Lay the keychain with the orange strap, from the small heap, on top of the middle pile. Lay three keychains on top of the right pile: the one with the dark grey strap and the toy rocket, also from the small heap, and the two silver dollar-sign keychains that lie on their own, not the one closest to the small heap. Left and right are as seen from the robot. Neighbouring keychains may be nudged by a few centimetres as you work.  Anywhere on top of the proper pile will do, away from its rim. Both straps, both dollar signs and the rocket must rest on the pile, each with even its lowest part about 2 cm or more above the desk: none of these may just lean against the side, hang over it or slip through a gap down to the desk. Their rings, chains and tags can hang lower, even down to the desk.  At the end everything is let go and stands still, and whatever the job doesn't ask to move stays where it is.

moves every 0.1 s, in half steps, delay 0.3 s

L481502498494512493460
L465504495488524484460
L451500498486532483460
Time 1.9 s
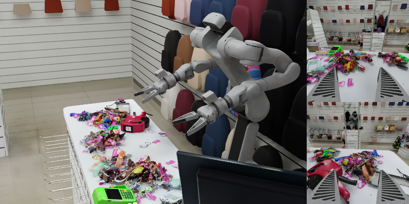C520 R481677754414538465462499592119e637623796 L532669630414533461458498591119e682623694

L445496500486532483462
L446496498484532482470
L446494498483532484493
L447494496483532484500
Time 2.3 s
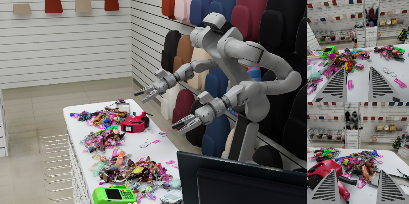C520 R481677754414538465462499592119e637623796 L526671628413542474476511597044e679632680

L448498494484532482500
L449498493484532482500
L449496491482530481500
L450496489482530481500e423456359
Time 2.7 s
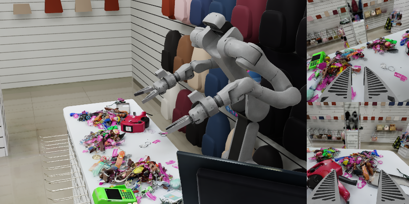C520 R481677754414538465462499592119e637623796 L516671628415551489500523597036e668640655

L451496487482532481500e425436368
L455498482482532481500
L454500486482530481500
L451496487481530483500
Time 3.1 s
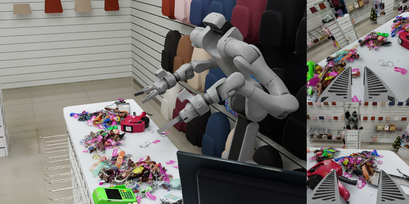C520 R481677754414538465462499592119e637623796 L507672628421561501525531592036e654636629

L450490484481532483500
L449488482481532483500
L447484477479530484500
L446478474480530487500
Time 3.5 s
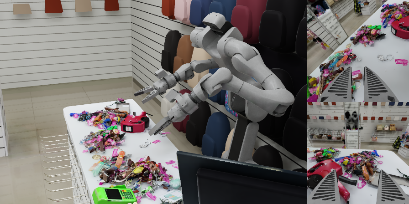C520 R481677754414538465462499592119e637623796 L499675627432573511549534580036e638620611

L441468470479530488500
L434456466478528490500e399476475
L426452469478530490500e391494480
L421452485483532490500
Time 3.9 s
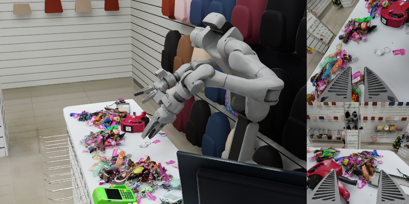C520 R481677754414538465462499592119e637623796 L493679627448583517570531564036e619605602

L425454487484532491500
L434470491485532489500
L442482494486532487500e402426505
L442476483483530488500
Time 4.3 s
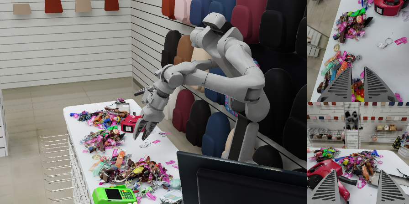C520 R481677754414538465462499592119e637623796 L483677623462591516586528543036e599600599

L436468476482530492500
L442480483484532491500
L449492486486532487500
L457498488486530487500e405436556
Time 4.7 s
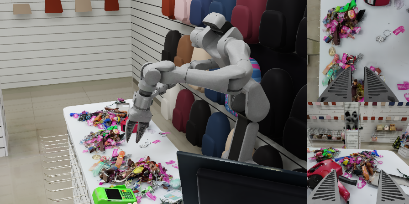C520 R481677754414538465462499592119e637623796 L476681621478597513596519521036e579590602

L460496491486526492500
L466496494490520493500
L483502499493512495500e458476536
L485500500495510496500
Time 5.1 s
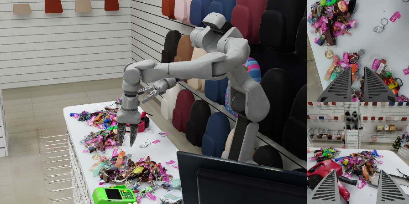C520 R481677754414538465462499592119e637623796 L470683618490599507599510500036e562579610

L484500497495510498500
L490508498495510496500
L495512496496510494500e465490539
L495510498496510494500e462488542
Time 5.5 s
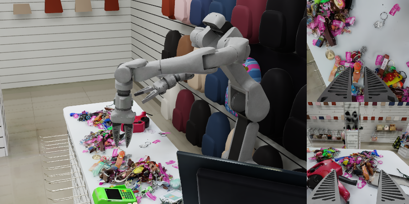C520 R481677754414538465462499592119e637623796 L467684617495600503599506491036e553576618

L479496497495510498500
L483498499496510498500
L495504502499506497500
L502506501e490498513
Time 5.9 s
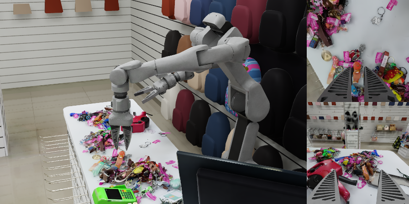C520 R481677754414538465462499592119e637623796 L465686616498600501599502485036e547575624

L502504501e494494508
L496494500
L495494502
hold
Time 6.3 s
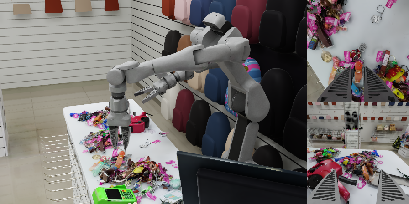C520 R481677754414538465462499592119e637623796 L466687616500600500599500484036e545576627

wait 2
L503514499500502500500
L504526500500504500500
L507528499
L508526497e491502511
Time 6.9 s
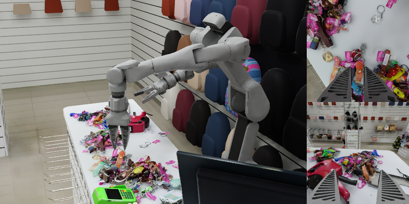C520 R481677754414538465462499592119e637623796 L465688616499600500598501482036e545576627

L505524498e488498517
L493508501
L495502502
L500506500
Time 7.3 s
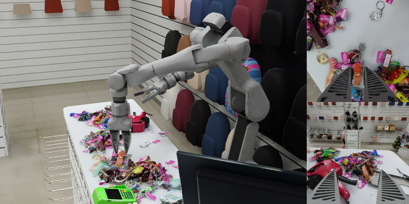C520 R481677754414538465462499592119e637623796 L467693616500600500598500482036e544577628

L502512501
L502516501e491500516
L503518499e488500517
L498504499
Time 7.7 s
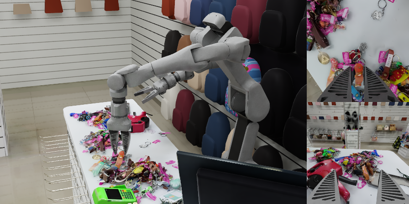C520 R481677754414538465462499592119e637623796 L466693616499600500598501482036e543576630

L500504500498502499495
L500504500498502499495
L503504499500500500490
L505504498500500500490
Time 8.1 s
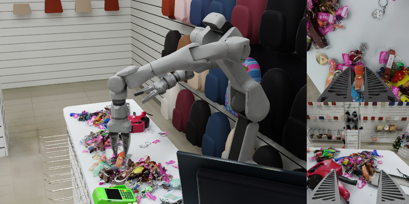C520 R481677754414538465462499592119e637623796 L466695616499600500598501481035e542576631

L506504496499500497490
L506504496499500497490
L504506500500500500495
L504504500500500500495
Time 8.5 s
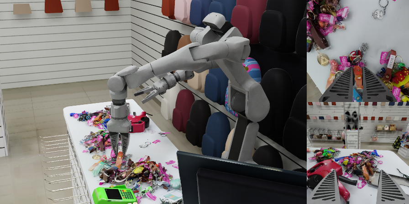C520 R481677754414538465462499592119e637623796 L466695616499600500598501481025e542576631

L504504500501500498495
L503504499501500498505
L504504502
L504502502
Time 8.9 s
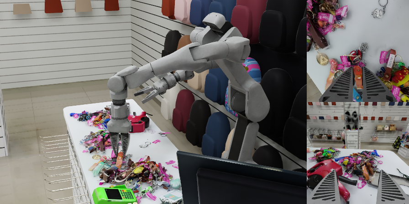C520 R481677754414538465462499592119e637623796 L466695616499600500598501481025e542576631

hold
hold
hold
hold
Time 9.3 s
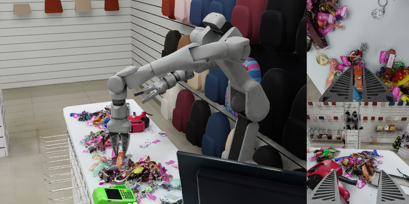C520 R481677754414538465462499592119e637623796 L466695616499600500598501480025e542577631

L503484499
L503466499
L498432499
L493408501
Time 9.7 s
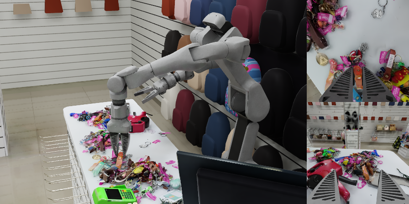C520 R481677754414538465462499592119e637623796 L467694616500600501598500480025e542575631

L483414519498492504500
L476430535499488506500
L472448549499488506500e498454530
L468458552500488504500e491462540
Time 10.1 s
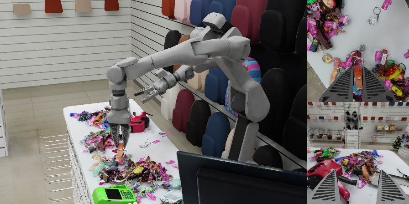C520 R481677754414538465462499592119e637623796 L466682618500600500598500481025e544569632

L461464559499488506500
L462474562499488506500
L465484563499488506500
L465490565499486506500
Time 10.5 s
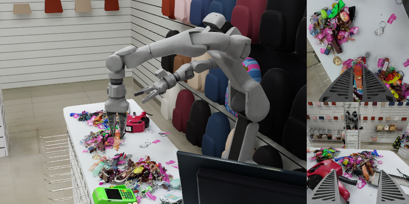C520 R481677754414538465462499592119e637623796 L460674629497600501599503490025e543562636

L465496565500486504500
L465498565500488504500
L467502564500488504500
L469502565500488504500e482500551
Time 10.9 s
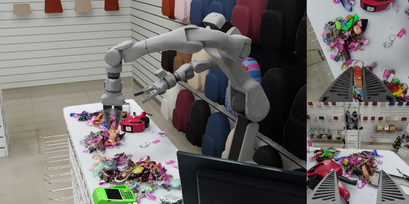C520 R481677754414538465462499592119e637623796 L454672641493600500600507499025e541560643

L466502566502486505500e482504555
L464496563499488506500
L464494563499488506500
L468500567500488504500
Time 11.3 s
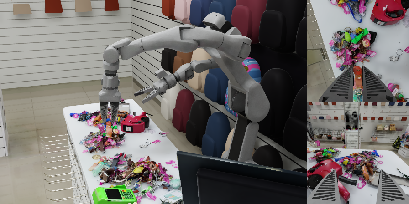C520 R481677754414538465462499592119e637623796 L447673656490599501599510508025e537561653

L470506568501488503500
L474510569501488503500
L482520571502494501500
L487524569
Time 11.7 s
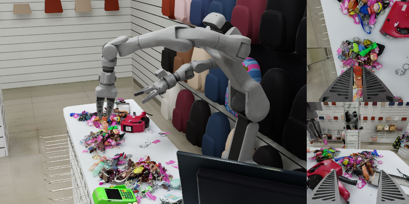C520 R481677754414538465462499592119e637623796 L441672667486599500598514515025e535564663

L496518544
L502528510
L504534482
L504536476
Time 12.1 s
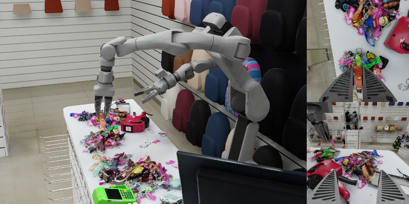C520 R481677754414538465462499592119e637623796 L438675679486599501598514517025e532570671

L503526477
L503520479
L502516481
L503514484
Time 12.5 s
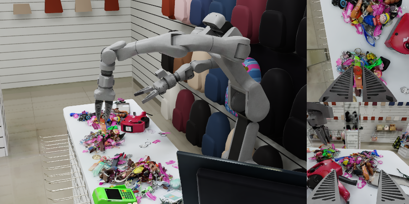C520 R481677754414538465462499592119e637623796 L438681676486599500597514518025e532572670

L501512487
L501510487
L500508489
L501508487
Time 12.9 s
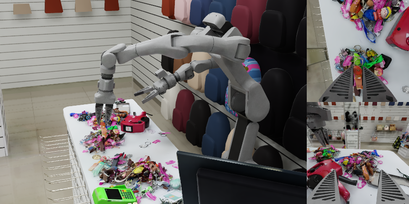C520 R481677754414538465462499592119e637623796 L439683673486599501597514518025e532572668

L500508489
L501506494
L501506494
L501504494
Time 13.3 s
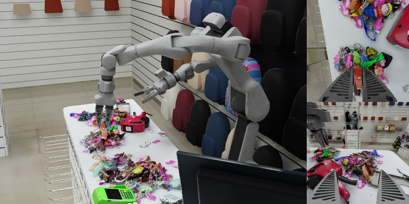C520 R481677754414538465462499592119e637623796 L439684672486599501597514518025e532572667

L501504494
L501504494
L501504494
L501504494
L501504494
L501504494497498501515
L501504494497498501515
L500500496500498500510
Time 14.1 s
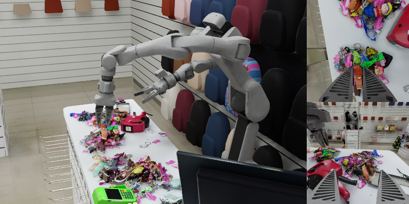C520 R481677754414538465462499592119e637623796 L439685672486599501597514518025e532572666

L497496497
hold
hold
hold
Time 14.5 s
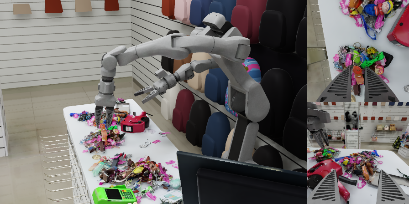C520 R481677754414538465462499592119e637623796 L439685671486599500597514519039e532572666

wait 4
L502474496498502499500
L502450490
L506450466496506498495
L513466447496508498495
L518484434495510498495
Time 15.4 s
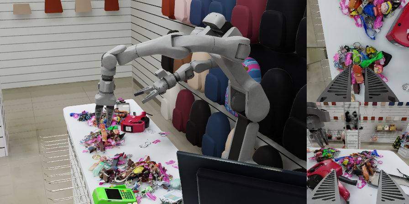C520 R481677754414538465462499592119e637623796 L440680669487599500598513517038e533570664

L518492429495510498500
L520496430495510496500
L520496430495508496500
L520496430495508498500
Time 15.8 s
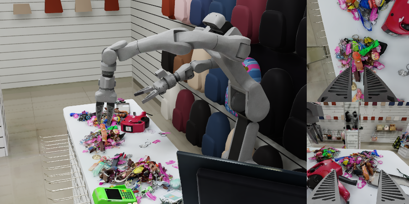C520 R481677754414538465462499592119e637623796 L443677659488599498599512511033e534566659

L520498430495510498500
L520498430495510498500
L521498433495510496500
L521496433495510496500
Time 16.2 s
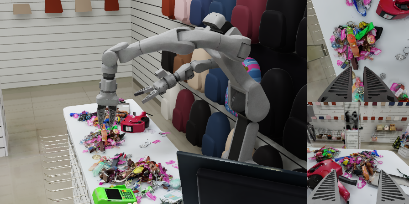C520 R481677754414538465462499592119e637623796 L447677645490599495599510505033e536564653

L520498430497510497500
L521498428496508498500
L521498428495508498500
L519498432495510498500e503504488
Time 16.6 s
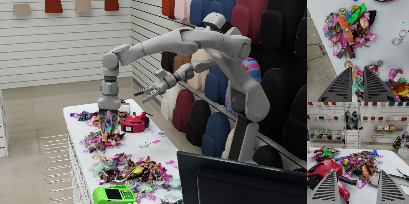C520 R481677754414538465462499592119e637623796 L451677633493599493600507497033e538564647

L519498432495510496500e502508490
L514500438495510498500
L519514436495510496500
L515538456495510496500
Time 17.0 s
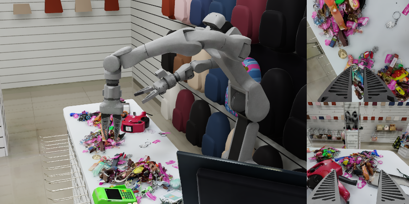C520 R481677754414538465462499592119e637623796 L455677619494599489599505491033e539565643

L510548478495508496500
L505548493497508497500
L503528497
L503526499
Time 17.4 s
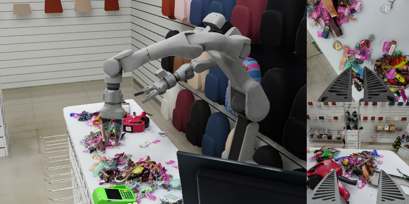C520 R481677754414538465462499592119e637623796 L458682610495599486599503485033e539568641

L501526498e489518515
L503526499497502497500e488520517
L496516505
L501518503
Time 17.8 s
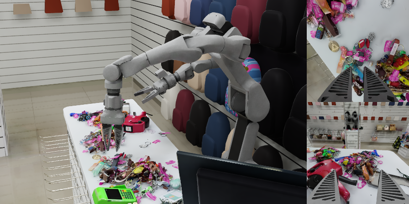C520 R481677754414538465462499592119e637623796 L459688609496599486599501483033e537572642

L504518500
L502516501500504500500
L502516501
L505516498e494508513
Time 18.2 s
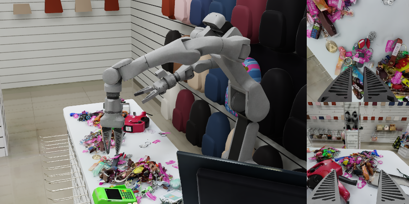C520 R481677754414538465462499592119e637623796 L458690609497599485598501483033e536575644

L503510497e494508515
L491494505
L493494506
L497498503
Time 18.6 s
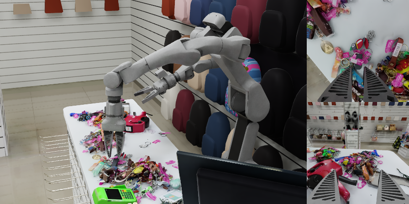C520 R481677754414538465462499592119e637623796 L459693609497599485598500481033e536576644

L497498503
hold
hold
hold
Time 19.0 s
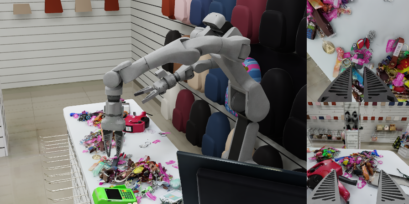C520 R481677754414538465462499592119e637623796 L459693609496599485598501481033e535576645

hold
L501504498501502498500
L503508497503506499500
L508518497505508498500
L510518493505508498500
L510518491503506497500
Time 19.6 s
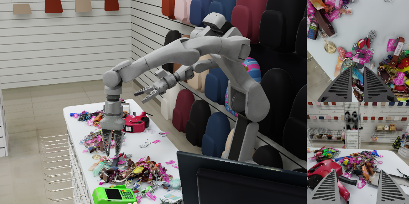C520 R481677754414538465462499592119e637623796 L458692610496599486598501479033e535577645

L510516493
L509518495501502498500
L508518497
L506518496501502498500e493530510
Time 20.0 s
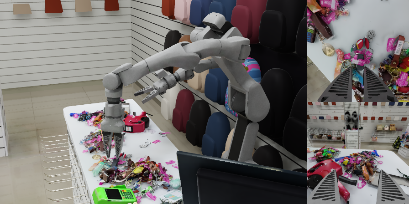C520 R481677754414538465462499592119e637623796 L458694609496599489597502475033e535581645

L506516496e493532512
L501514503
L500514504
L502516501
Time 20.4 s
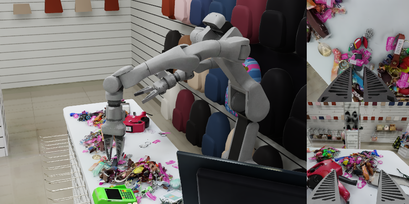C520 R481677754414538465462499592119e637623796 L459697608496599490597501474033e534584645

L504518500
L504516500
L504516502
L504516500
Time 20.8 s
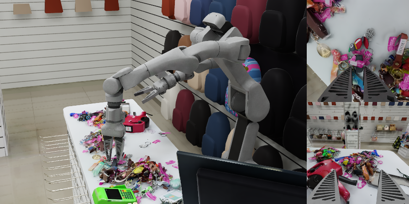C520 R481677754414538465462499592119e637623796 L459699608496599490596501474033e534588647

L504512500
L504508500
L506506501
L506506501
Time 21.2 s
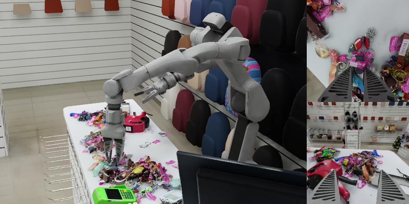C520 R481677754414538465462499592119e637623796 L459700608496599490596501474033e533589647

L500500500
L500500500
L503506503
L505506502
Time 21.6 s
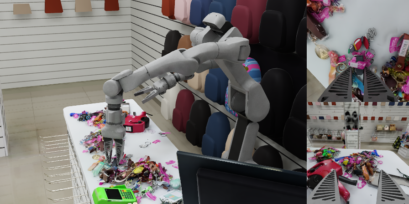C520 R481677754414538465462499592119e637623796 L458700608496599490596501474033e533590648

L506506501
L504504500e502488495
L502500495
L506504492
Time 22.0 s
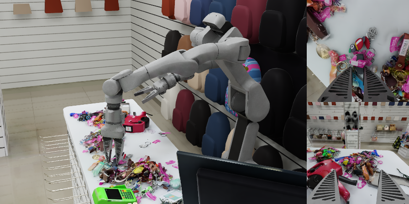C520 R481677754414538465462499592119e637623796 L459701609496599490596501473033e533591648

L504504495
L498500504
hold
hold
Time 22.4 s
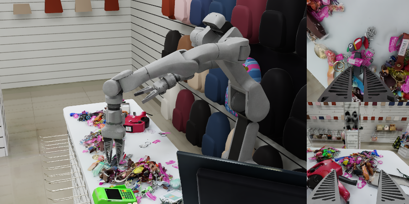C520 R481677754414538465462499592119e637623796 L459701609496599490596501474033e533590647

hold
hold
hold
hold
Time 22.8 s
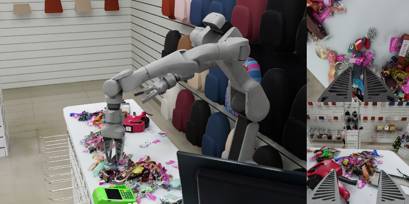C520 R481677754414538465462499592119e637623796 L459700609496599490596501474033e533590647

L500502500500500500493e502490495
L500502500500500500493e502490495
L503504497502500501486
L500500500500500500486
L494494504501500503488e498496504
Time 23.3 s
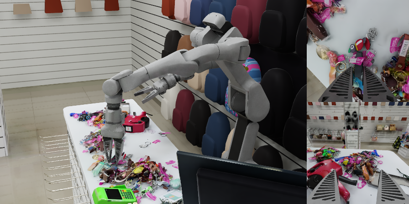C520 R481677754414538465462499592119e637623796 L459701609496599490596501474025e534589647

L494496504499500502488
L495492502499502502493
L496496505500502500493
L496496498500500500493e500504500
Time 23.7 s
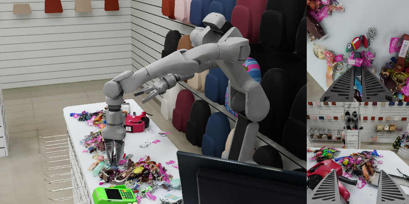C520 R481677754414538465462499592119e637623796 L459701608497599490597501474020e534589646

L498502504
L504506502
hold
L496496505
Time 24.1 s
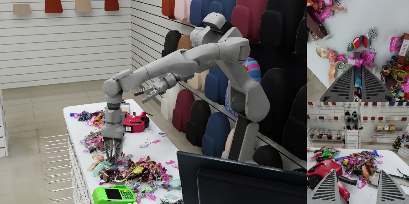C520 R481677754414538465462499592119e637623796 L458701609496599490597501474020e534589647

L497496503
hold
hold
hold
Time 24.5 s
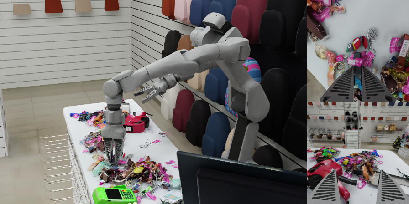C520 R481677754414538465462499592119e637623796 L458701609496599491596501474020e534589646

hold
hold
hold
L500482500e505470489
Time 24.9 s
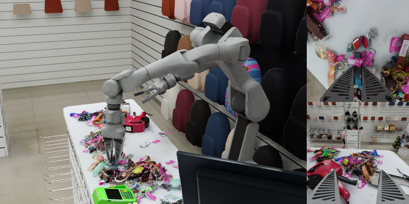C520 R481677754414538465462499592119e637623796 L459701609496599490596501474020e534588646

L500464500e506454485
L498430495
L493404495
L491390496
L493390497
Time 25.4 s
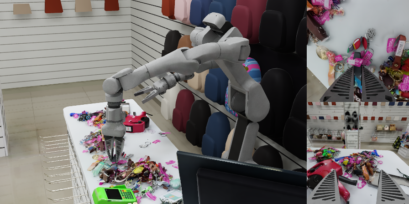C520 R481677754414538465462499592119e637623796 L460695609498600491596500473020e535583644

L491398511502496505490
L488406523504494506490
L486422537508488508490
L485436548509484510490
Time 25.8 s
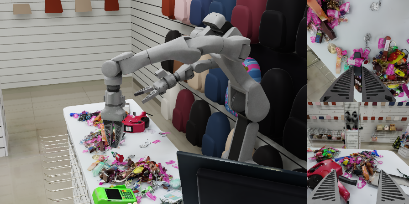C520 R481677754414538465462499592119e637623796 L459674611496600491597501474020e538569642

L486448555510482511490
L485452559510482511490e526436510
L483464563510482511490e523444512
L482468566510484513490
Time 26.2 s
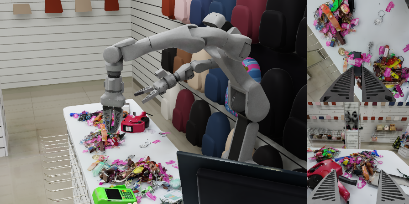C520 R481677754414538465462499592119e637623796 L458664619492600497598507482020e543558642

L484480570510484511490
L486486566510482511490
L485492568511482509490
L487492569509484509490
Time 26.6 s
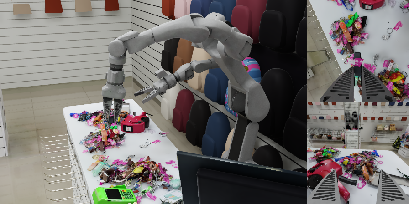C520 R481677754414538465462499592119e637623796 L454660635484599504599516496020e547548643

L488494567509484510490
L487494569509484510490
L488494567509482509490
L489494565509482509490
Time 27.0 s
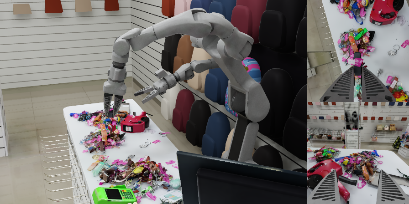C520 R481677754414538465462499592119e637623796 L452659648478597509597522506020e550544644

L489496565509484509490e509492495
L489496565509484509490e508496492
L492504562510482507490
L494508563510482507490
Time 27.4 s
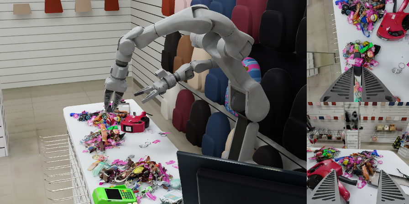C520 R481677754414538465462499592119e637623796 L448657664469594514594528520020e552541644

L491508566509484509490
L491510566509484509490
L490514563505490504490
L490516561e475520517
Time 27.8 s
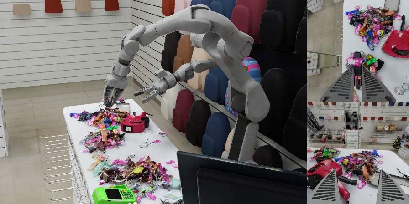C520 R481677754414538465462499592119e637623796 L445657679461590518589532534020e552541645

L486516566500498500490e473524521
L485522559
L484522561500500500490
L482518566499500502490
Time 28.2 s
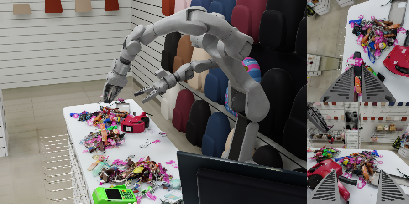C520 R481677754414538465462499592119e637623796 L442658691458589519587533536020e549543648

L482520566499498502490
L482520566499500502490e473530536
L484520565e474532534
L484524561500498500490
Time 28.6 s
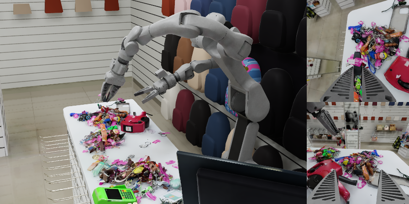C520 R481677754414538465462499592119e637623796 L438660704457588519586534537020e543547655

L483522563
L483520567501500503490
L483520569
L483520567
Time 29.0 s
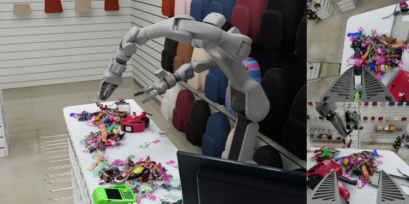C520 R481677754414538465462499592119e637623796 L433663717455587520586535537020e539553664

L484518570500498500490
L484520570499500502490e486544555
L486522570500500504490e490548548
L492532567
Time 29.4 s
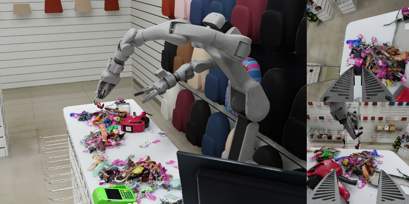C520 R481677754414538465462499592119e637623796 L428665733453586521585537538020e536560676

L491532566502500505490
L493532569503500508490e496546538
L494536539
L496546500
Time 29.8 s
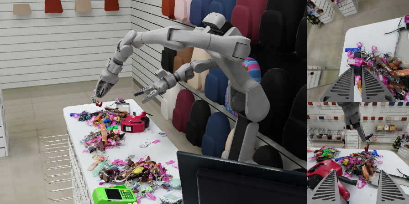C520 R481677754414538465462499592119e637623796 L425669744450584522584539538020e535567684

L492536468497500497490
L497526462
L496516459499500497490e489514467
L499512473e491514476
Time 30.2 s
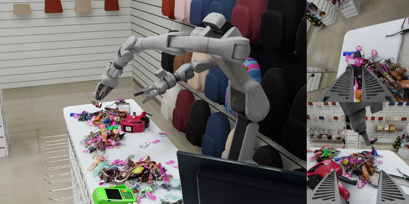C520 R481677754414538465462499592119e637623796 L424676747449583523583540538020e534573686

L507518475499498493490
L510516474496498494490
L509514475496498494490
L511512481
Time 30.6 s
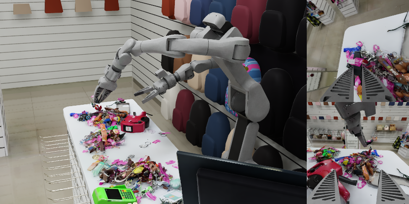C520 R481677754414538465462499592119e637623796 L422677741450584523584539538020e533575682

L512512483e495510482
L511510485e496510481
L511514485498500495490
L509512484
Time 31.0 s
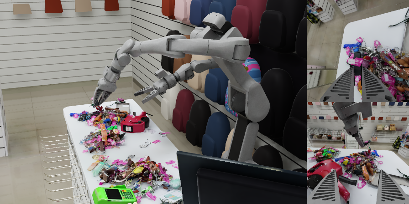C520 R481677754414538465462499592119e637623796 L423678738452585521584539538020e532575681

L509510489
L505506493
L502502496
hold
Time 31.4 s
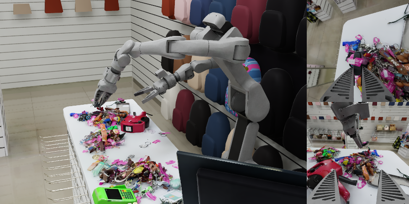C520 R481677754414538465462499592119e637623796 L424680735453586521585537537020e532575679

hold
hold
hold
hold
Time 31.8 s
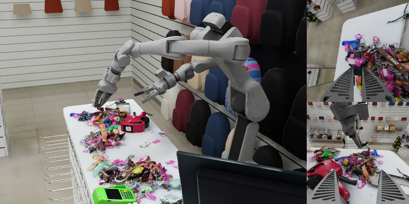C520 R481677754414538465462499592119e637623796 L424680735454586521585537537020e532575679

L502504495499498497490
L504506491
L507506490
L507508488499500497490
L507506490
L506506492
L506506492499500497490
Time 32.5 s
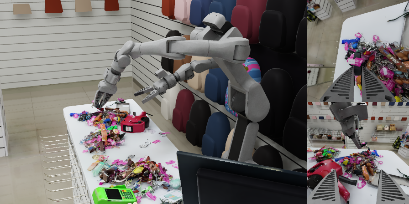C520 R481677754414538465462499592119e637623796 L425681733454587520585536538020e532576678

L507506490
L507506490e496510485
L504504491e496512485
L507512488499500497490
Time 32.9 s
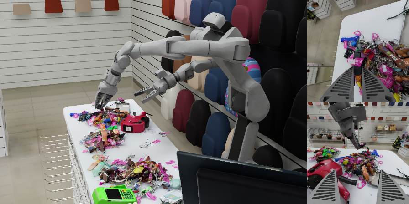C520 R481677754414538465462499592119e637623796 L426682732455587520586536537020e531576677

L507512488498500495490
L507510488
L504508491e499508488
L503506493
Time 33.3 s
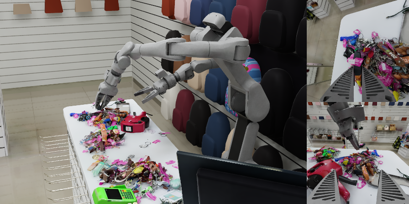C520 R481677754414538465462499592119e637623796 L427683730457588519586534537020e531577675

L505510489
L505510489
L507510490
L507510490499498497490
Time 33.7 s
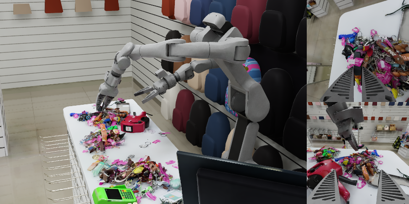C520 R481677754414538465462499592119e637623796 L428685729457588519587534537020e531578673

L506508492
L507508494
L510512493
L509512491
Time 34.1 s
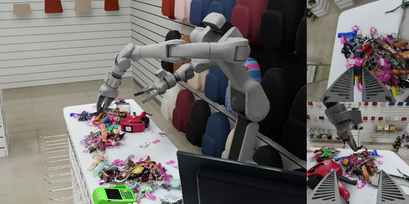C520 R481677754414538465462499592119e637623796 L428686728458589519587534537020e531578672

L509512491
L505508493
L504506495
L502504496e499512497
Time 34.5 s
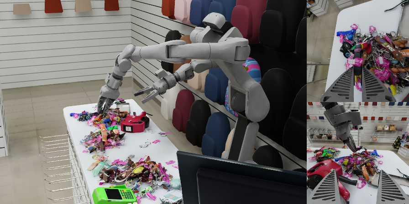C520 R481677754414538465462499592119e637623796 L430688727458589519587533537020e531579670

L502502496e498512499
L503504497
L503502497
hold
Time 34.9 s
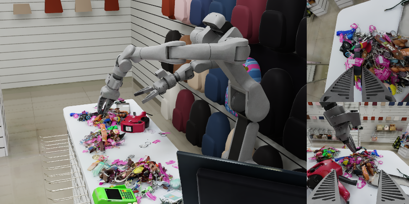C520 R481677754414538465462499592119e637623796 L430688727458589519587533537020e531579670

hold
hold
hold
hold
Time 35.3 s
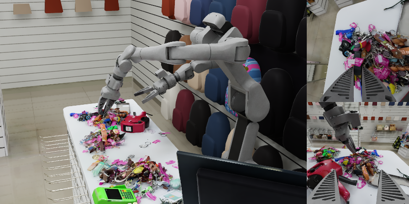C520 R481677754414538465462499592119e637623796 L430688726458589519587533537020e530579669

hold
L500500500498500499517
L500500500498500499517
L499500502500500500513
hold
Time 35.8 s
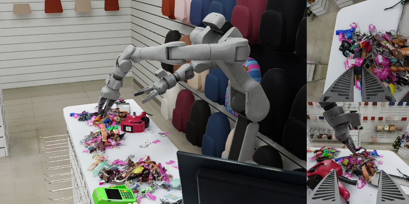C520 R481677754414538465462499592119e637623796 L430688726458589518587533537023e530579669

hold
hold
hold
hold
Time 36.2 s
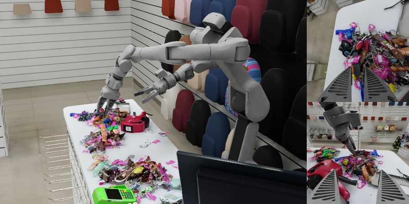C520 R481677754414538465462499592119e637623796 L430688726458589518587533537035e530579670

hold
hold
hold
hold
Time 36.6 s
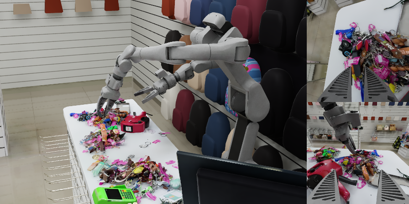C520 R481677754414538465462499592119e637623796 L430688726458589518587533537035e531579670

L502472496501498498500
L504446495501494498500
L513434482501484494507
L521440468501476492507
L532462453501474492500e505482463
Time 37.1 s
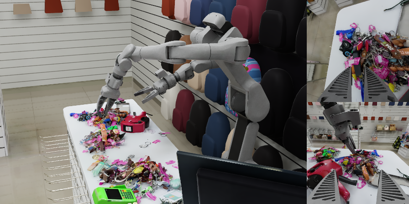C520 R481677754414538465462499592119e637623796 L431684727459589518586532539035e531577669

L541484442501474492500
L548500436500474489500
L552508436500474489500
L553508440502474490500
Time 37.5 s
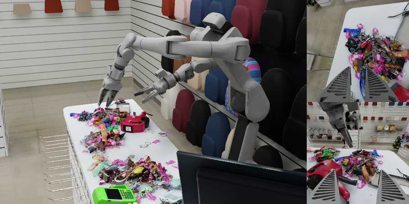C520 R481677754414538465462499592119e637623796 L436674720460591513580527554041e532573664

L554514438503476488500e510498452
L548508436502476490500
L535492435501474494500
L541494437501474492500e517486457
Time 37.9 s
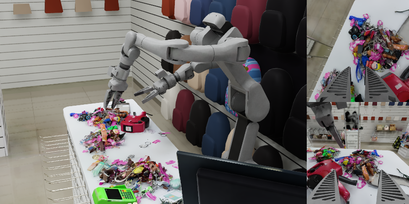C520 R481677754414538465462499592119e637623796 L447676709466594508571520567041e533575654

L542498435501476492500
L535492437502476495500
L538494438502474495500
L537494440502474495500e528450466
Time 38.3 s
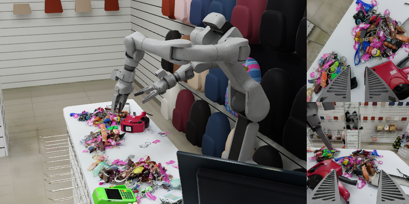C520 R481677754414538465462499592119e637623796 L456676698471596504560514579041e536573646

L535492441502474495500e530442472
L529478445503474497500
L531484444502474496500
L537490442502474495500
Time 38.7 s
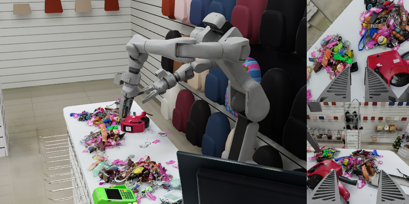C520 R481677754414538465462499592119e637623796 L466677686477597501546510588041e540568638

L538492443502474495500e534454478
L540492443502474495500e535448485
L533482449504476495500
L535486450504476495500
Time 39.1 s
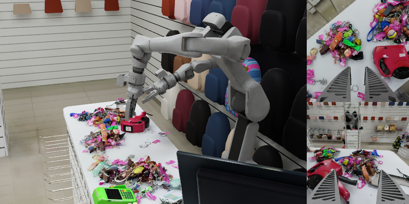C520 R481677754414538465462499592119e637623796 L475678675483598498529507595041e546561632

L540492445502474495500
L539502447503472493500e530466491
L538510449504470491500e524466500
L520520465502468495500
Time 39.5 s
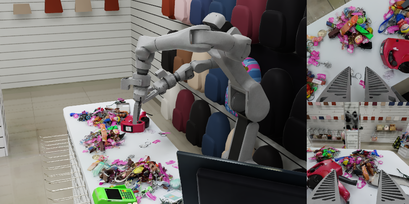C520 R481677754414538465462499592119e637623796 L483676664488599498513504599041e552555628

L514542478503468493500
L509556489503474493500
L503554497503480493500e473512521
L501546503502484495500e473506527
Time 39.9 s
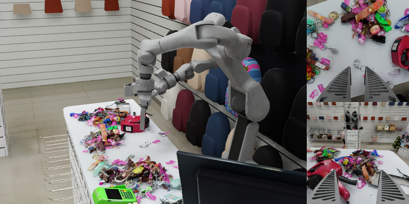C520 R481677754414538465462499592119e637623796 L490682656495600498491502600041e554553628

L491520505501492498500
L493516506502494501500
L500522504503494499500
L503524503501494498500
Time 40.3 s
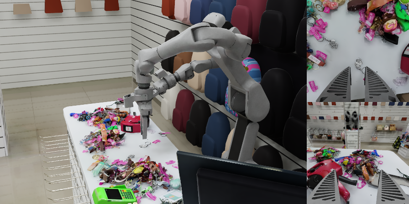C520 R481677754414538465462499592119e637623796 L490691655499600499480501598041e550556630

L500520504e489506510
L500516504501496498500
L498512504
L498512504
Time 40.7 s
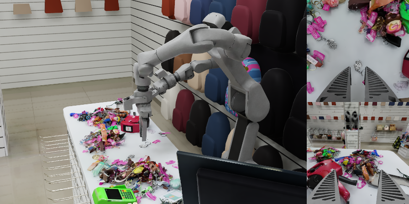C520 R481677754414538465462499592119e637623796 L490695655500600499477501597041e549558631

L500514504503496499500
L499514502
L501510503
L501504503
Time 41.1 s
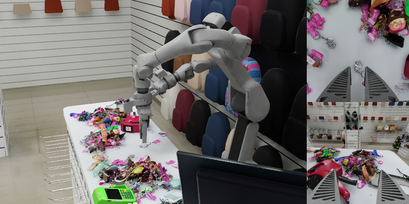C520 R481677754414538465462499592119e637623796 L490697655500600499476501597041e548559631

hold
hold
hold
hold
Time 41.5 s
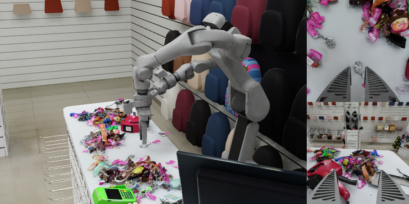C520 R481677754414538465462499592119e637623796 L490698656500600500475500597041e547560631

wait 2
L500506500
L498510499500502500500
L497512497500504500500
L497512497500506500500
L501510498
L502510501
L501510503
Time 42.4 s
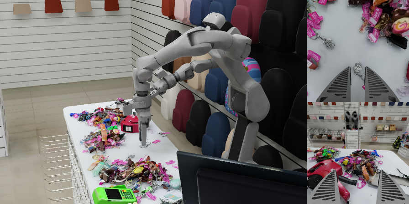C520 R481677754414538465462499592119e637623796 L489700655500600500477500597041e547561631

L499510502
L500508500
L500506500
hold
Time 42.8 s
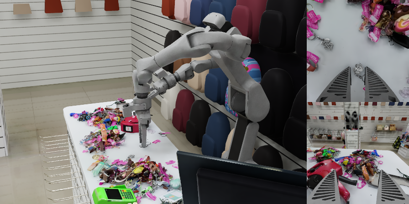C520 R481677754414538465462499592119e637623796 L489702655500600500477500597041e546562631

L500502500
L498504499
L497504501
L497504501
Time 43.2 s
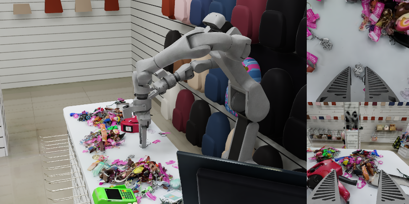C520 R481677754414538465462499592119e637623796 L490703655500600500477500597041e546563631

hold
L500500500
hold
L500498500
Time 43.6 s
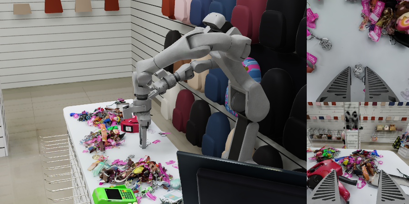C520 R481677754414538465462499592119e637623796 L490704655501600500478500597042e546563631

L500496500
L501494498
L501494498
L499496497
L498496499
L498496499
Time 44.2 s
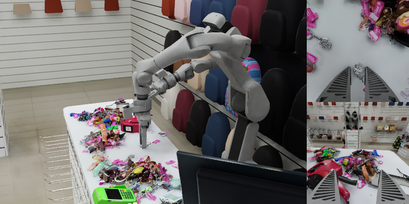C520 R481677754414538465462499592119e637623796 L490703655500600500478500597042e546563631

L498498499
L498502499
hold
hold
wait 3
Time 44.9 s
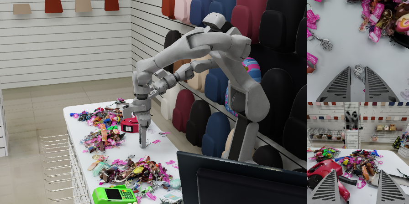C520 R481677754414538465462499592119e637623796 L490703655500600500478500597042e546563631

hold
hold
hold
hold
L500502500
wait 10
L500502500500500500495
L500500500500500500495
L499500502500500500494
L500500500500500500494
L500500500500500500494
L500500500500500500494
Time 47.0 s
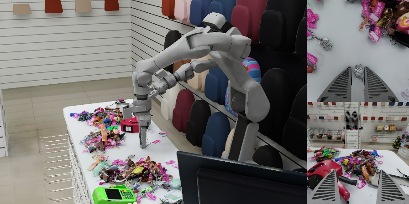C520 R481677754414538465462499592119e637623796 L490704655500600500478500598036e546563631

L500500500500500500494
L500500500500500500495
L500500500500500500495
L500500500500500500507
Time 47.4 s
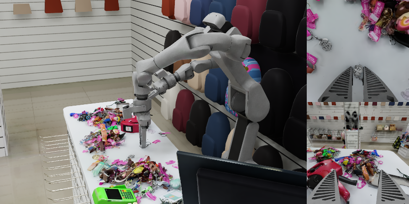C520 R481677754414538465462499592119e637623796 L490704655500600500478500598030e546563632

hold
hold
hold
L500484500
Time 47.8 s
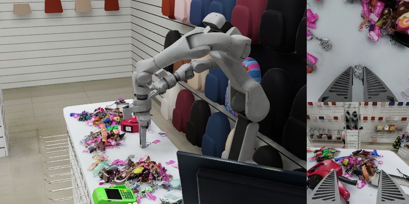C520 R481677754414538465462499592119e637623796 L490704655500600500478500598030e546563632

L500466500
L500442500500516500500
L498426499499530502500
L497420497499538502500
L497420497499538502500
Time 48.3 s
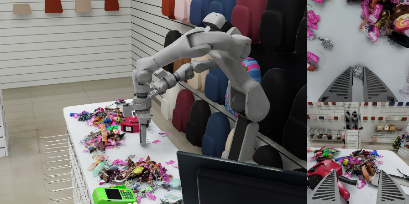C520 R481677754414538465462499592119e637623796 L490697656501600500485500599030e547559632

L494424504500538500500
L490428509500538500500
L484436521498538499500
L480444530498536499500
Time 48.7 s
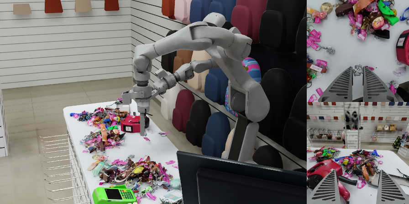C520 R481677754414538465462499592119e637623796 L489683656500600500509500600030e549554633

L478454540499534497500
L479462543499534497500
L476472549499536502500
L467466555499538508500e499468548
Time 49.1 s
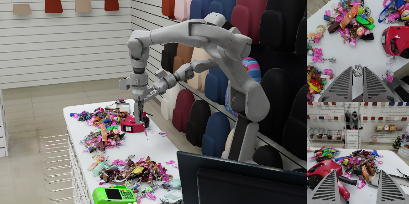C520 R481677754414538465462499592119e637623796 L484671662499600500534501594030e548551638

L467476560501536513500
L460484561503534519500
L460492561502534521500
L462500562502532521500e511480509
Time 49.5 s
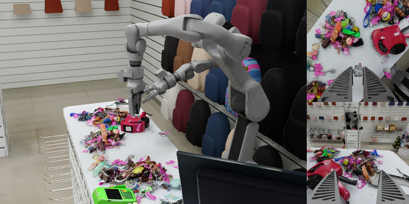C520 R481677754414538465462499592119e637623796 L477666673493600500559504581030e546548645

L463502564504534519500e510476513
L455492563503536523500
L458492565502534521500
L461496564502534521500
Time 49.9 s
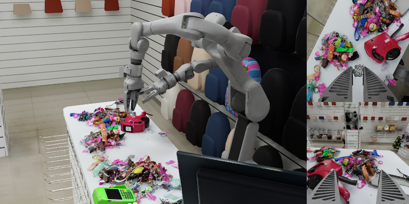C520 R481677754414538465462499592119e637623796 L471666683482598504573511567030e547546645

L462500566504534521500
L466504566504534519500
L471508566502526514500
L475516567502520510500
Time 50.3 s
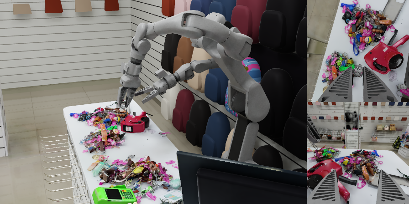C520 R481677754414538465462499592119e637623796 L462665695468594510584523548030e548545646

L476524568502510505500e469532526
L481526568e465538535
L484534561
L484536561
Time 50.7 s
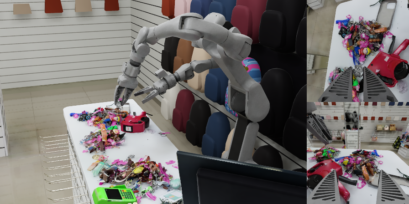C520 R481677754414538465462499592119e637623796 L456667708463591517588529537030e545549649

L482530564
L482526566
L480522565
L479522567
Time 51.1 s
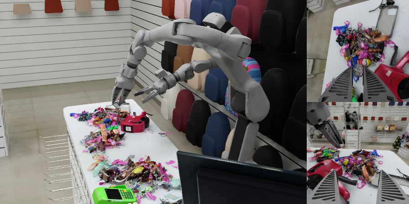C520 R481677754414538465462499592119e637623796 L451673721462591517588530537030e538556659

L478526565e481544562
L479530563e484550561
L486538555
L489532550
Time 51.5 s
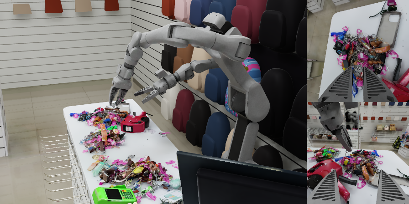C520 R481677754414538465462499592119e637623796 L446676732462591517588530537030e535561670

L490524542
L494512528
L494510524e497524516
L490510522e496526518
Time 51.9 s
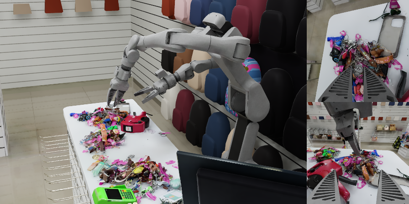C520 R481677754414538465462499592119e637623796 L443682740463591516588529537030e534568680

L500516520
L499512517
L496508514
L496506514
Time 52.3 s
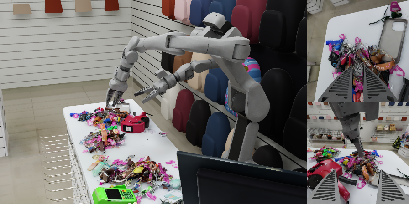C520 R481677754414538465462499592119e637623796 L441684745463591517588529537030e534572685

L495506515
L495506515e497522503
L498506514
L507512505
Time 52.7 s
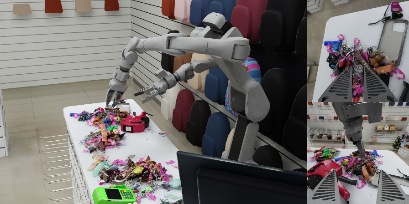C520 R481677754414538465462499592119e637623796 L440685746463591516588529537030e534574688

L506508501
L504504500
hold
hold
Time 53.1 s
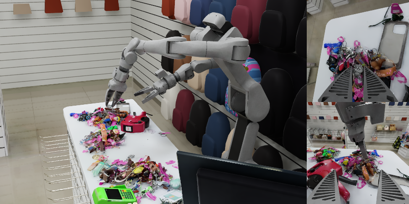C520 R481677754414538465462499592119e637623796 L440685748463591517588529537030e533577688

hold
hold
L500500500500500500514
L500500500500500500512
L500500500500500500507
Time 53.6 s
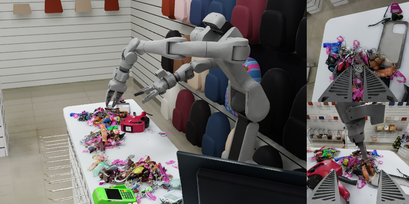C520 R481677754414538465462499592119e637623796 L440686748463591517588529537033e533578688

hold
hold
hold
hold
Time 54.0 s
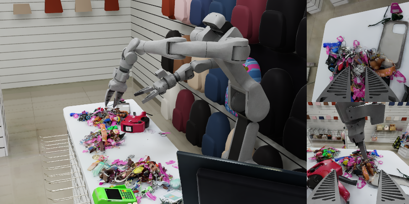C520 R481677754414538465462499592119e637623796 L440686748463591517588529537041e533578688

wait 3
L503472497
L507446494499500497500
L523442477497498497514
L534450467498496495514
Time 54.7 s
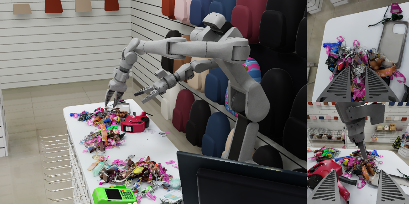C520 R481677754414538465462499592119e637623796 L441684748463591517588529537041e533576687

L547474453496494494508
L549488449496494494500
L556498448496496494500
L555502450497496492500
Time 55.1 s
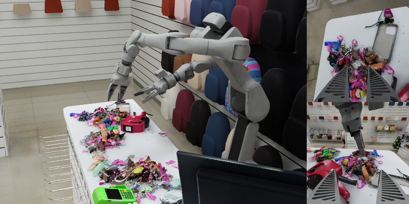C520 R481677754414538465462499592119e637623796 L449675743467593515589525538054e533571678

L558504449497494492500
L557502451497494492500
L561506451497496492500e508482453
L556500453497496492500e512468457
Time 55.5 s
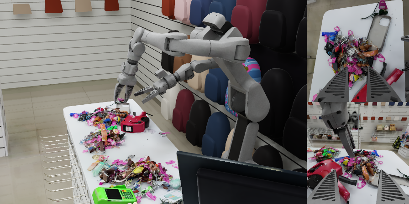C520 R481677754414538465462499592119e637623796 L461675734471595512589522541054e533569667

L545490452497494497500
L544492454499494497500
L550496450498496495500
L550496450496496494500e520464465
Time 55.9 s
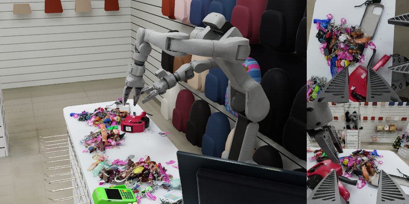C520 R481677754414538465462499592119e637623796 L472676726476597510589517543054e534567659

L550496450496496494500e524456471
L545488457499494497500
L545490457499494497500
L548492456497494497500
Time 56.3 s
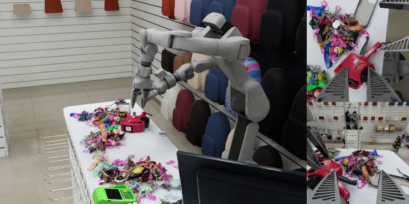C520 R481677754414538465462499592119e637623796 L486676716483598507588513545054e538562650

L550494456498496495500e533448480
L549494458498496495500e536442483
L546486461499494497500
L548490460499494497500
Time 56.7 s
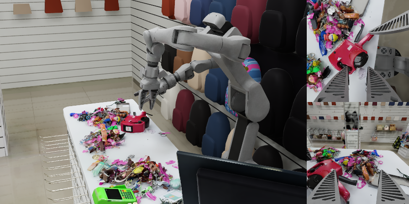C520 R481677754414538465462499592119e637623796 L498677707488599504588509548054e543556644

L548502460498494495500
L547512462499494493500e526468490
L534534472499494493500e511480505
L518546484498494495500
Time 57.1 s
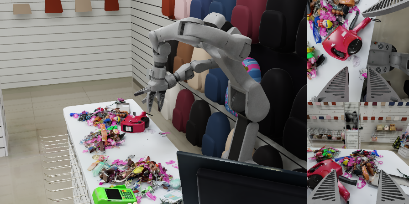C520 R481677754414538465462499592119e637623796 L509677698492600502586505550054e547550641

L509556495498494495500
L503554503500496496500
L499546506500498496500
L498528505e489502519
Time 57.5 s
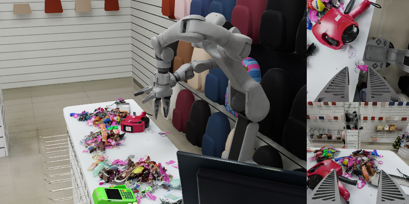C520 R481677754414538465462499592119e637623796 L513685694497600500585503553054e547550642

L499524506e494496519
L491518505502498501500
L494518504
L497518503
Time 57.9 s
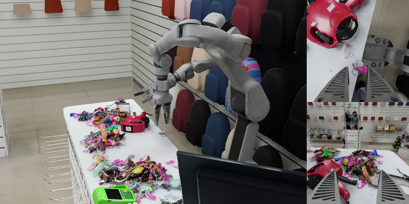C520 R481677754414538465462499592119e637623796 L514693694499600499584501554054e543554644

L498516504
L497516503e495498515
L496514505e495496517
L493508506499498502500
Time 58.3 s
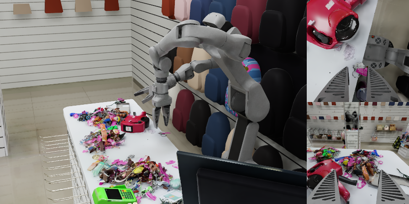C520 R481677754414538465462499592119e637623796 L514695694500600500584500554054e543554645

L494510504
L495506502
L497502503
L497502503
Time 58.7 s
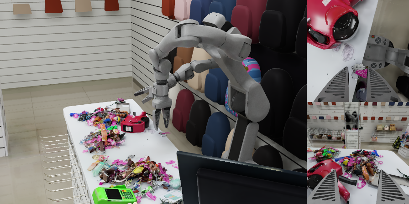C520 R481677754414538465462499592119e637623796 L514698694500600499584501555054e542554647

L497502503
L497500503
hold
hold
hold
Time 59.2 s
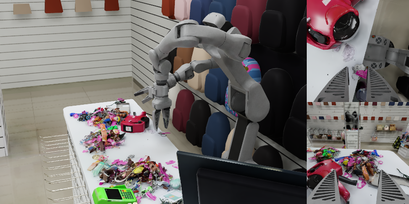C520 R481677754414538465462499592119e637623796 L513698695500600499583501555054e542555648

hold
L497504503499500502505
L496508505498502504505
L497510507496502505500
L501510507
L502510505498502504500
L501512503
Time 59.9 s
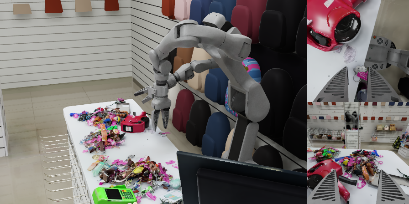C520 R481677754414538465462499592119e637623796 L512700696497600498583504555058e541555649

L505510502
L504510502
L502512501
L502510501
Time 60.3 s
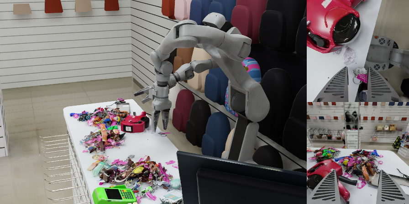C520 R481677754414538465462499592119e637623796 L512701696495600497584505555058e540556650

L499506502
L499506502
L500506500
L498506499
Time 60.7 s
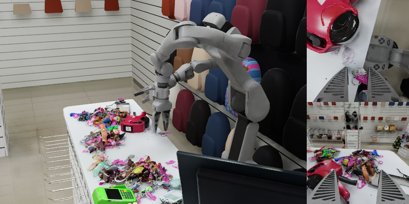C520 R481677754414538465462499592119e637623796 L512703696496600497584505555058e540557650

L498504499
L500504500
L500506500
L500506500
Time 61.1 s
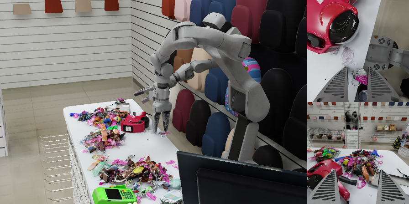C520 R481677754414538465462499592119e637623796 L512704696496600497584505555058e539557650

L500506500
L500500500
hold
L500498500
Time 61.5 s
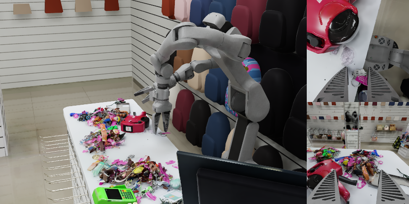C520 R481677754414538465462499592119e637623796 L513704696496600497584505555058e539557650

L500496500
L503496499
L501496498
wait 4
L503498499
L503500499500500500495
L501500498500500500495
L501500498500500500494
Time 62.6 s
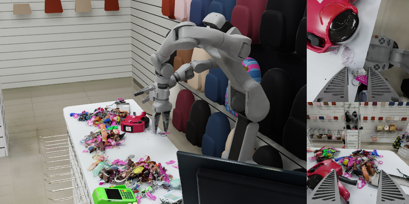C520 R481677754414538465462499592119e637623796 L513704696496600497584505554058e540557650

L500500500500500500494
L500500500500500500494
L500500500500500500494
L500500500500500500494
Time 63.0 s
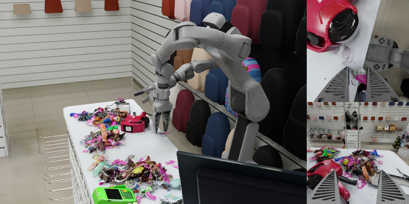C520 R481677754414538465462499592119e637623796 L513704696496600497584505555049e540557650

L500500500500500500494
L500500500500500500494
L500500500500500500495
L500500500500500500495
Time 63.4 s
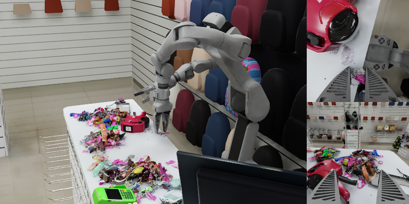C520 R481677754414538465462499592119e637623796 L513704696496600497584505555041e540557649

L500500500500500500507
hold
hold
hold
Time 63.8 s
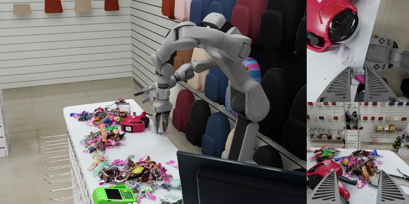C520 R481677754414538465462499592119e637623796 L513704696496600497584505555041e540557649

L500482500
L500464500
L501434498
L501412494
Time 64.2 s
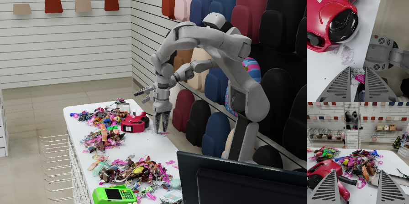C520 R481677754414538465462499592119e637623796 L512703696495600497584505555041e541555649

L482410492501500503500
L466422492502498505500
L451438492505498509500
L442450492506498511500
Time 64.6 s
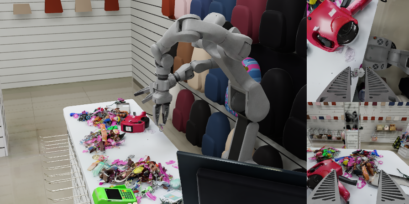C520 R481677754414538465462499592119e637623796 L511686697495600499584505555041e546547648

L440462493506496511500
L434468495506496511500
L433478494506498511500
L433486494509498510500
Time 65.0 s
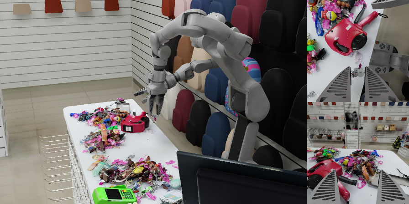C520 R481677754414538465462499592119e637623796 L499676696487599503582509556041e550544644

L434498497509496509500
L430502500509496510500e491514496
L429504503509498510500e489514500
L429502503509498510500
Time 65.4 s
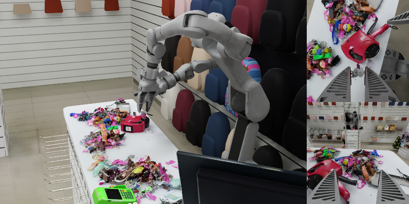C520 R481677754414538465462499592119e637623796 L486673695479598507581513558041e550545642

L430504506509496510500
L431506507509498510500
L435508519508498508500
L438510532505498504500
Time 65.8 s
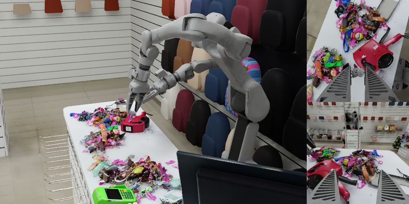C520 R481677754414538465462499592119e637623796 L471673695471595512578516560041e548548641

L446514548e463536538
L454518559e462540547
L472534558
L474534559
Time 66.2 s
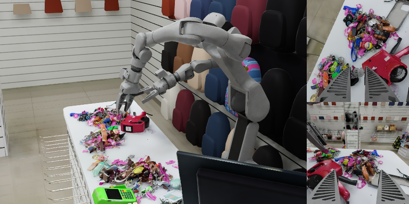C520 R481677754414538465462499592119e637623796 L457673701466593515577519561041e543553646

L478538560
L480542561
L482536564
L479528567e482540566
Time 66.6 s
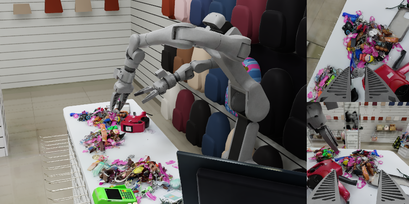C520 R481677754414538465462499592119e637623796 L450678712466593515577518562041e537559657

L480518561e487536564
L489518554
L491514544
L498510525
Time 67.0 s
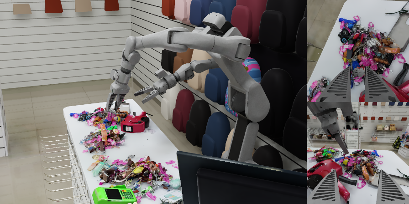C520 R481677754414538465462499592119e637623796 L445682724466593515577518561041e534565669

L498508519
L497508516
L498508519
L500508515
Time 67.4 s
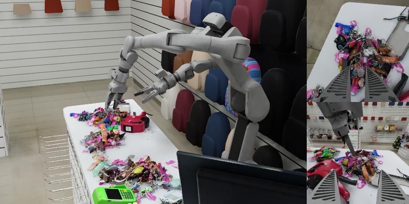C520 R481677754414538465462499592119e637623796 L442683731467593515577518561041e533569679

L499508513
L500508509e500514511
L500508509e499514508
L505512509
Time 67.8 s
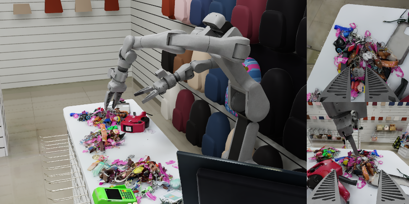C520 R481677754414538465462499592119e637623796 L441683734467593515577518561041e534570684

L504510511
L504508506
L504506500
L503506497
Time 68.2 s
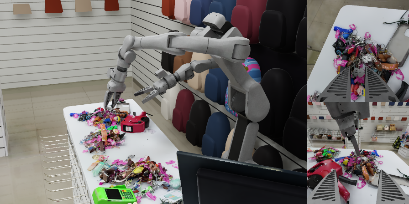C520 R481677754414538465462499592119e637623796 L440683736467593515577518561041e534572686

L503506497
L503506497
L503506497
L503504497
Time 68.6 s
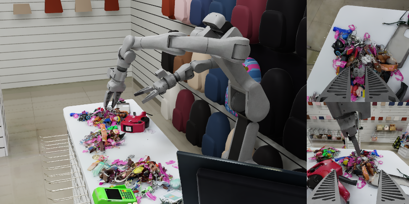C520 R481677754414538465462499592119e637623796 L440683737467593515577518561041e534573688

L503502499
hold
hold
hold
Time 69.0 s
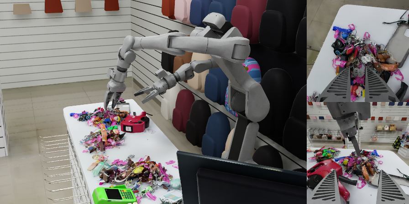C520 R481677754414538465462499592119e637623796 L440684737467593515577517561041e534573688

hold
L500500500500500500514
L500500500500500500511
L500500500500500500506
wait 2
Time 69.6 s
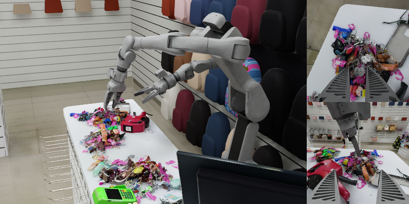C520 R481677754414538465462499592119e637623796 L440684737467593515577517561051e534573688

hold
L501478498
L501456498
L507440494
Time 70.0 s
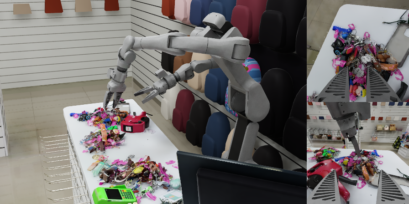C520 R481677754414538465462499592119e637623796 L440684737467593515577517561051e534572688

L517436490
L525434478
L528434471
L517458477
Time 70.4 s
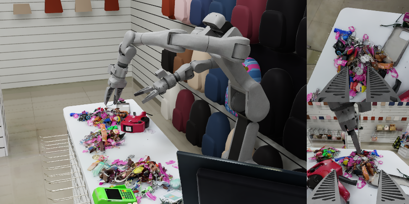C520 R481677754414538465462499592119e637623796 L444673736468594515577517561051e535566683

L502482486
L499494497
L500494500
L499494502
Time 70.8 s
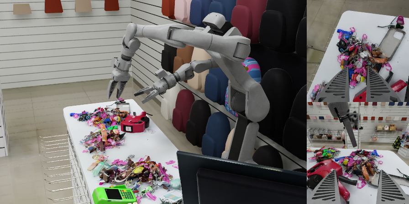C520 R481677754414538465462499592119e637623796 L447667733468593514577517561051e535561676

L497496501
hold
hold
hold
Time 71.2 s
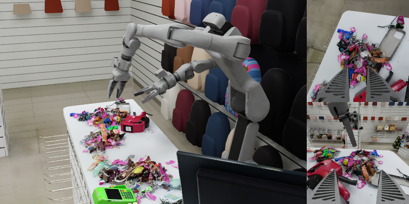C520 R481677754414538465462499592119e637623796 L447667733467593514577517561051e535561676

hold
hold
hold
hold
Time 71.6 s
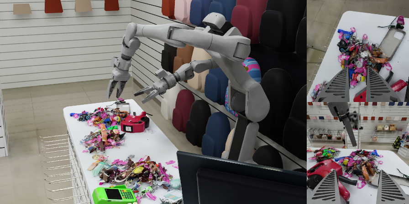C520 R481677754414538465462499592119e637623796 L447667733467593514577517561051e535561676

hold
hold
hold
hold
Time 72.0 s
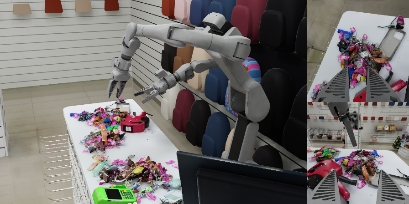C520 R481677754414538465462499592119e637623796 L447667733467593515577517561051e535561676

hold
hold
hold
hold
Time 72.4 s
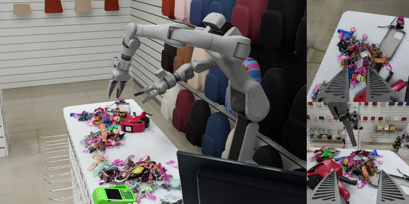C520 R481677754414538465462499592119e637623796 L447667733467593514577517561051e535561676

done
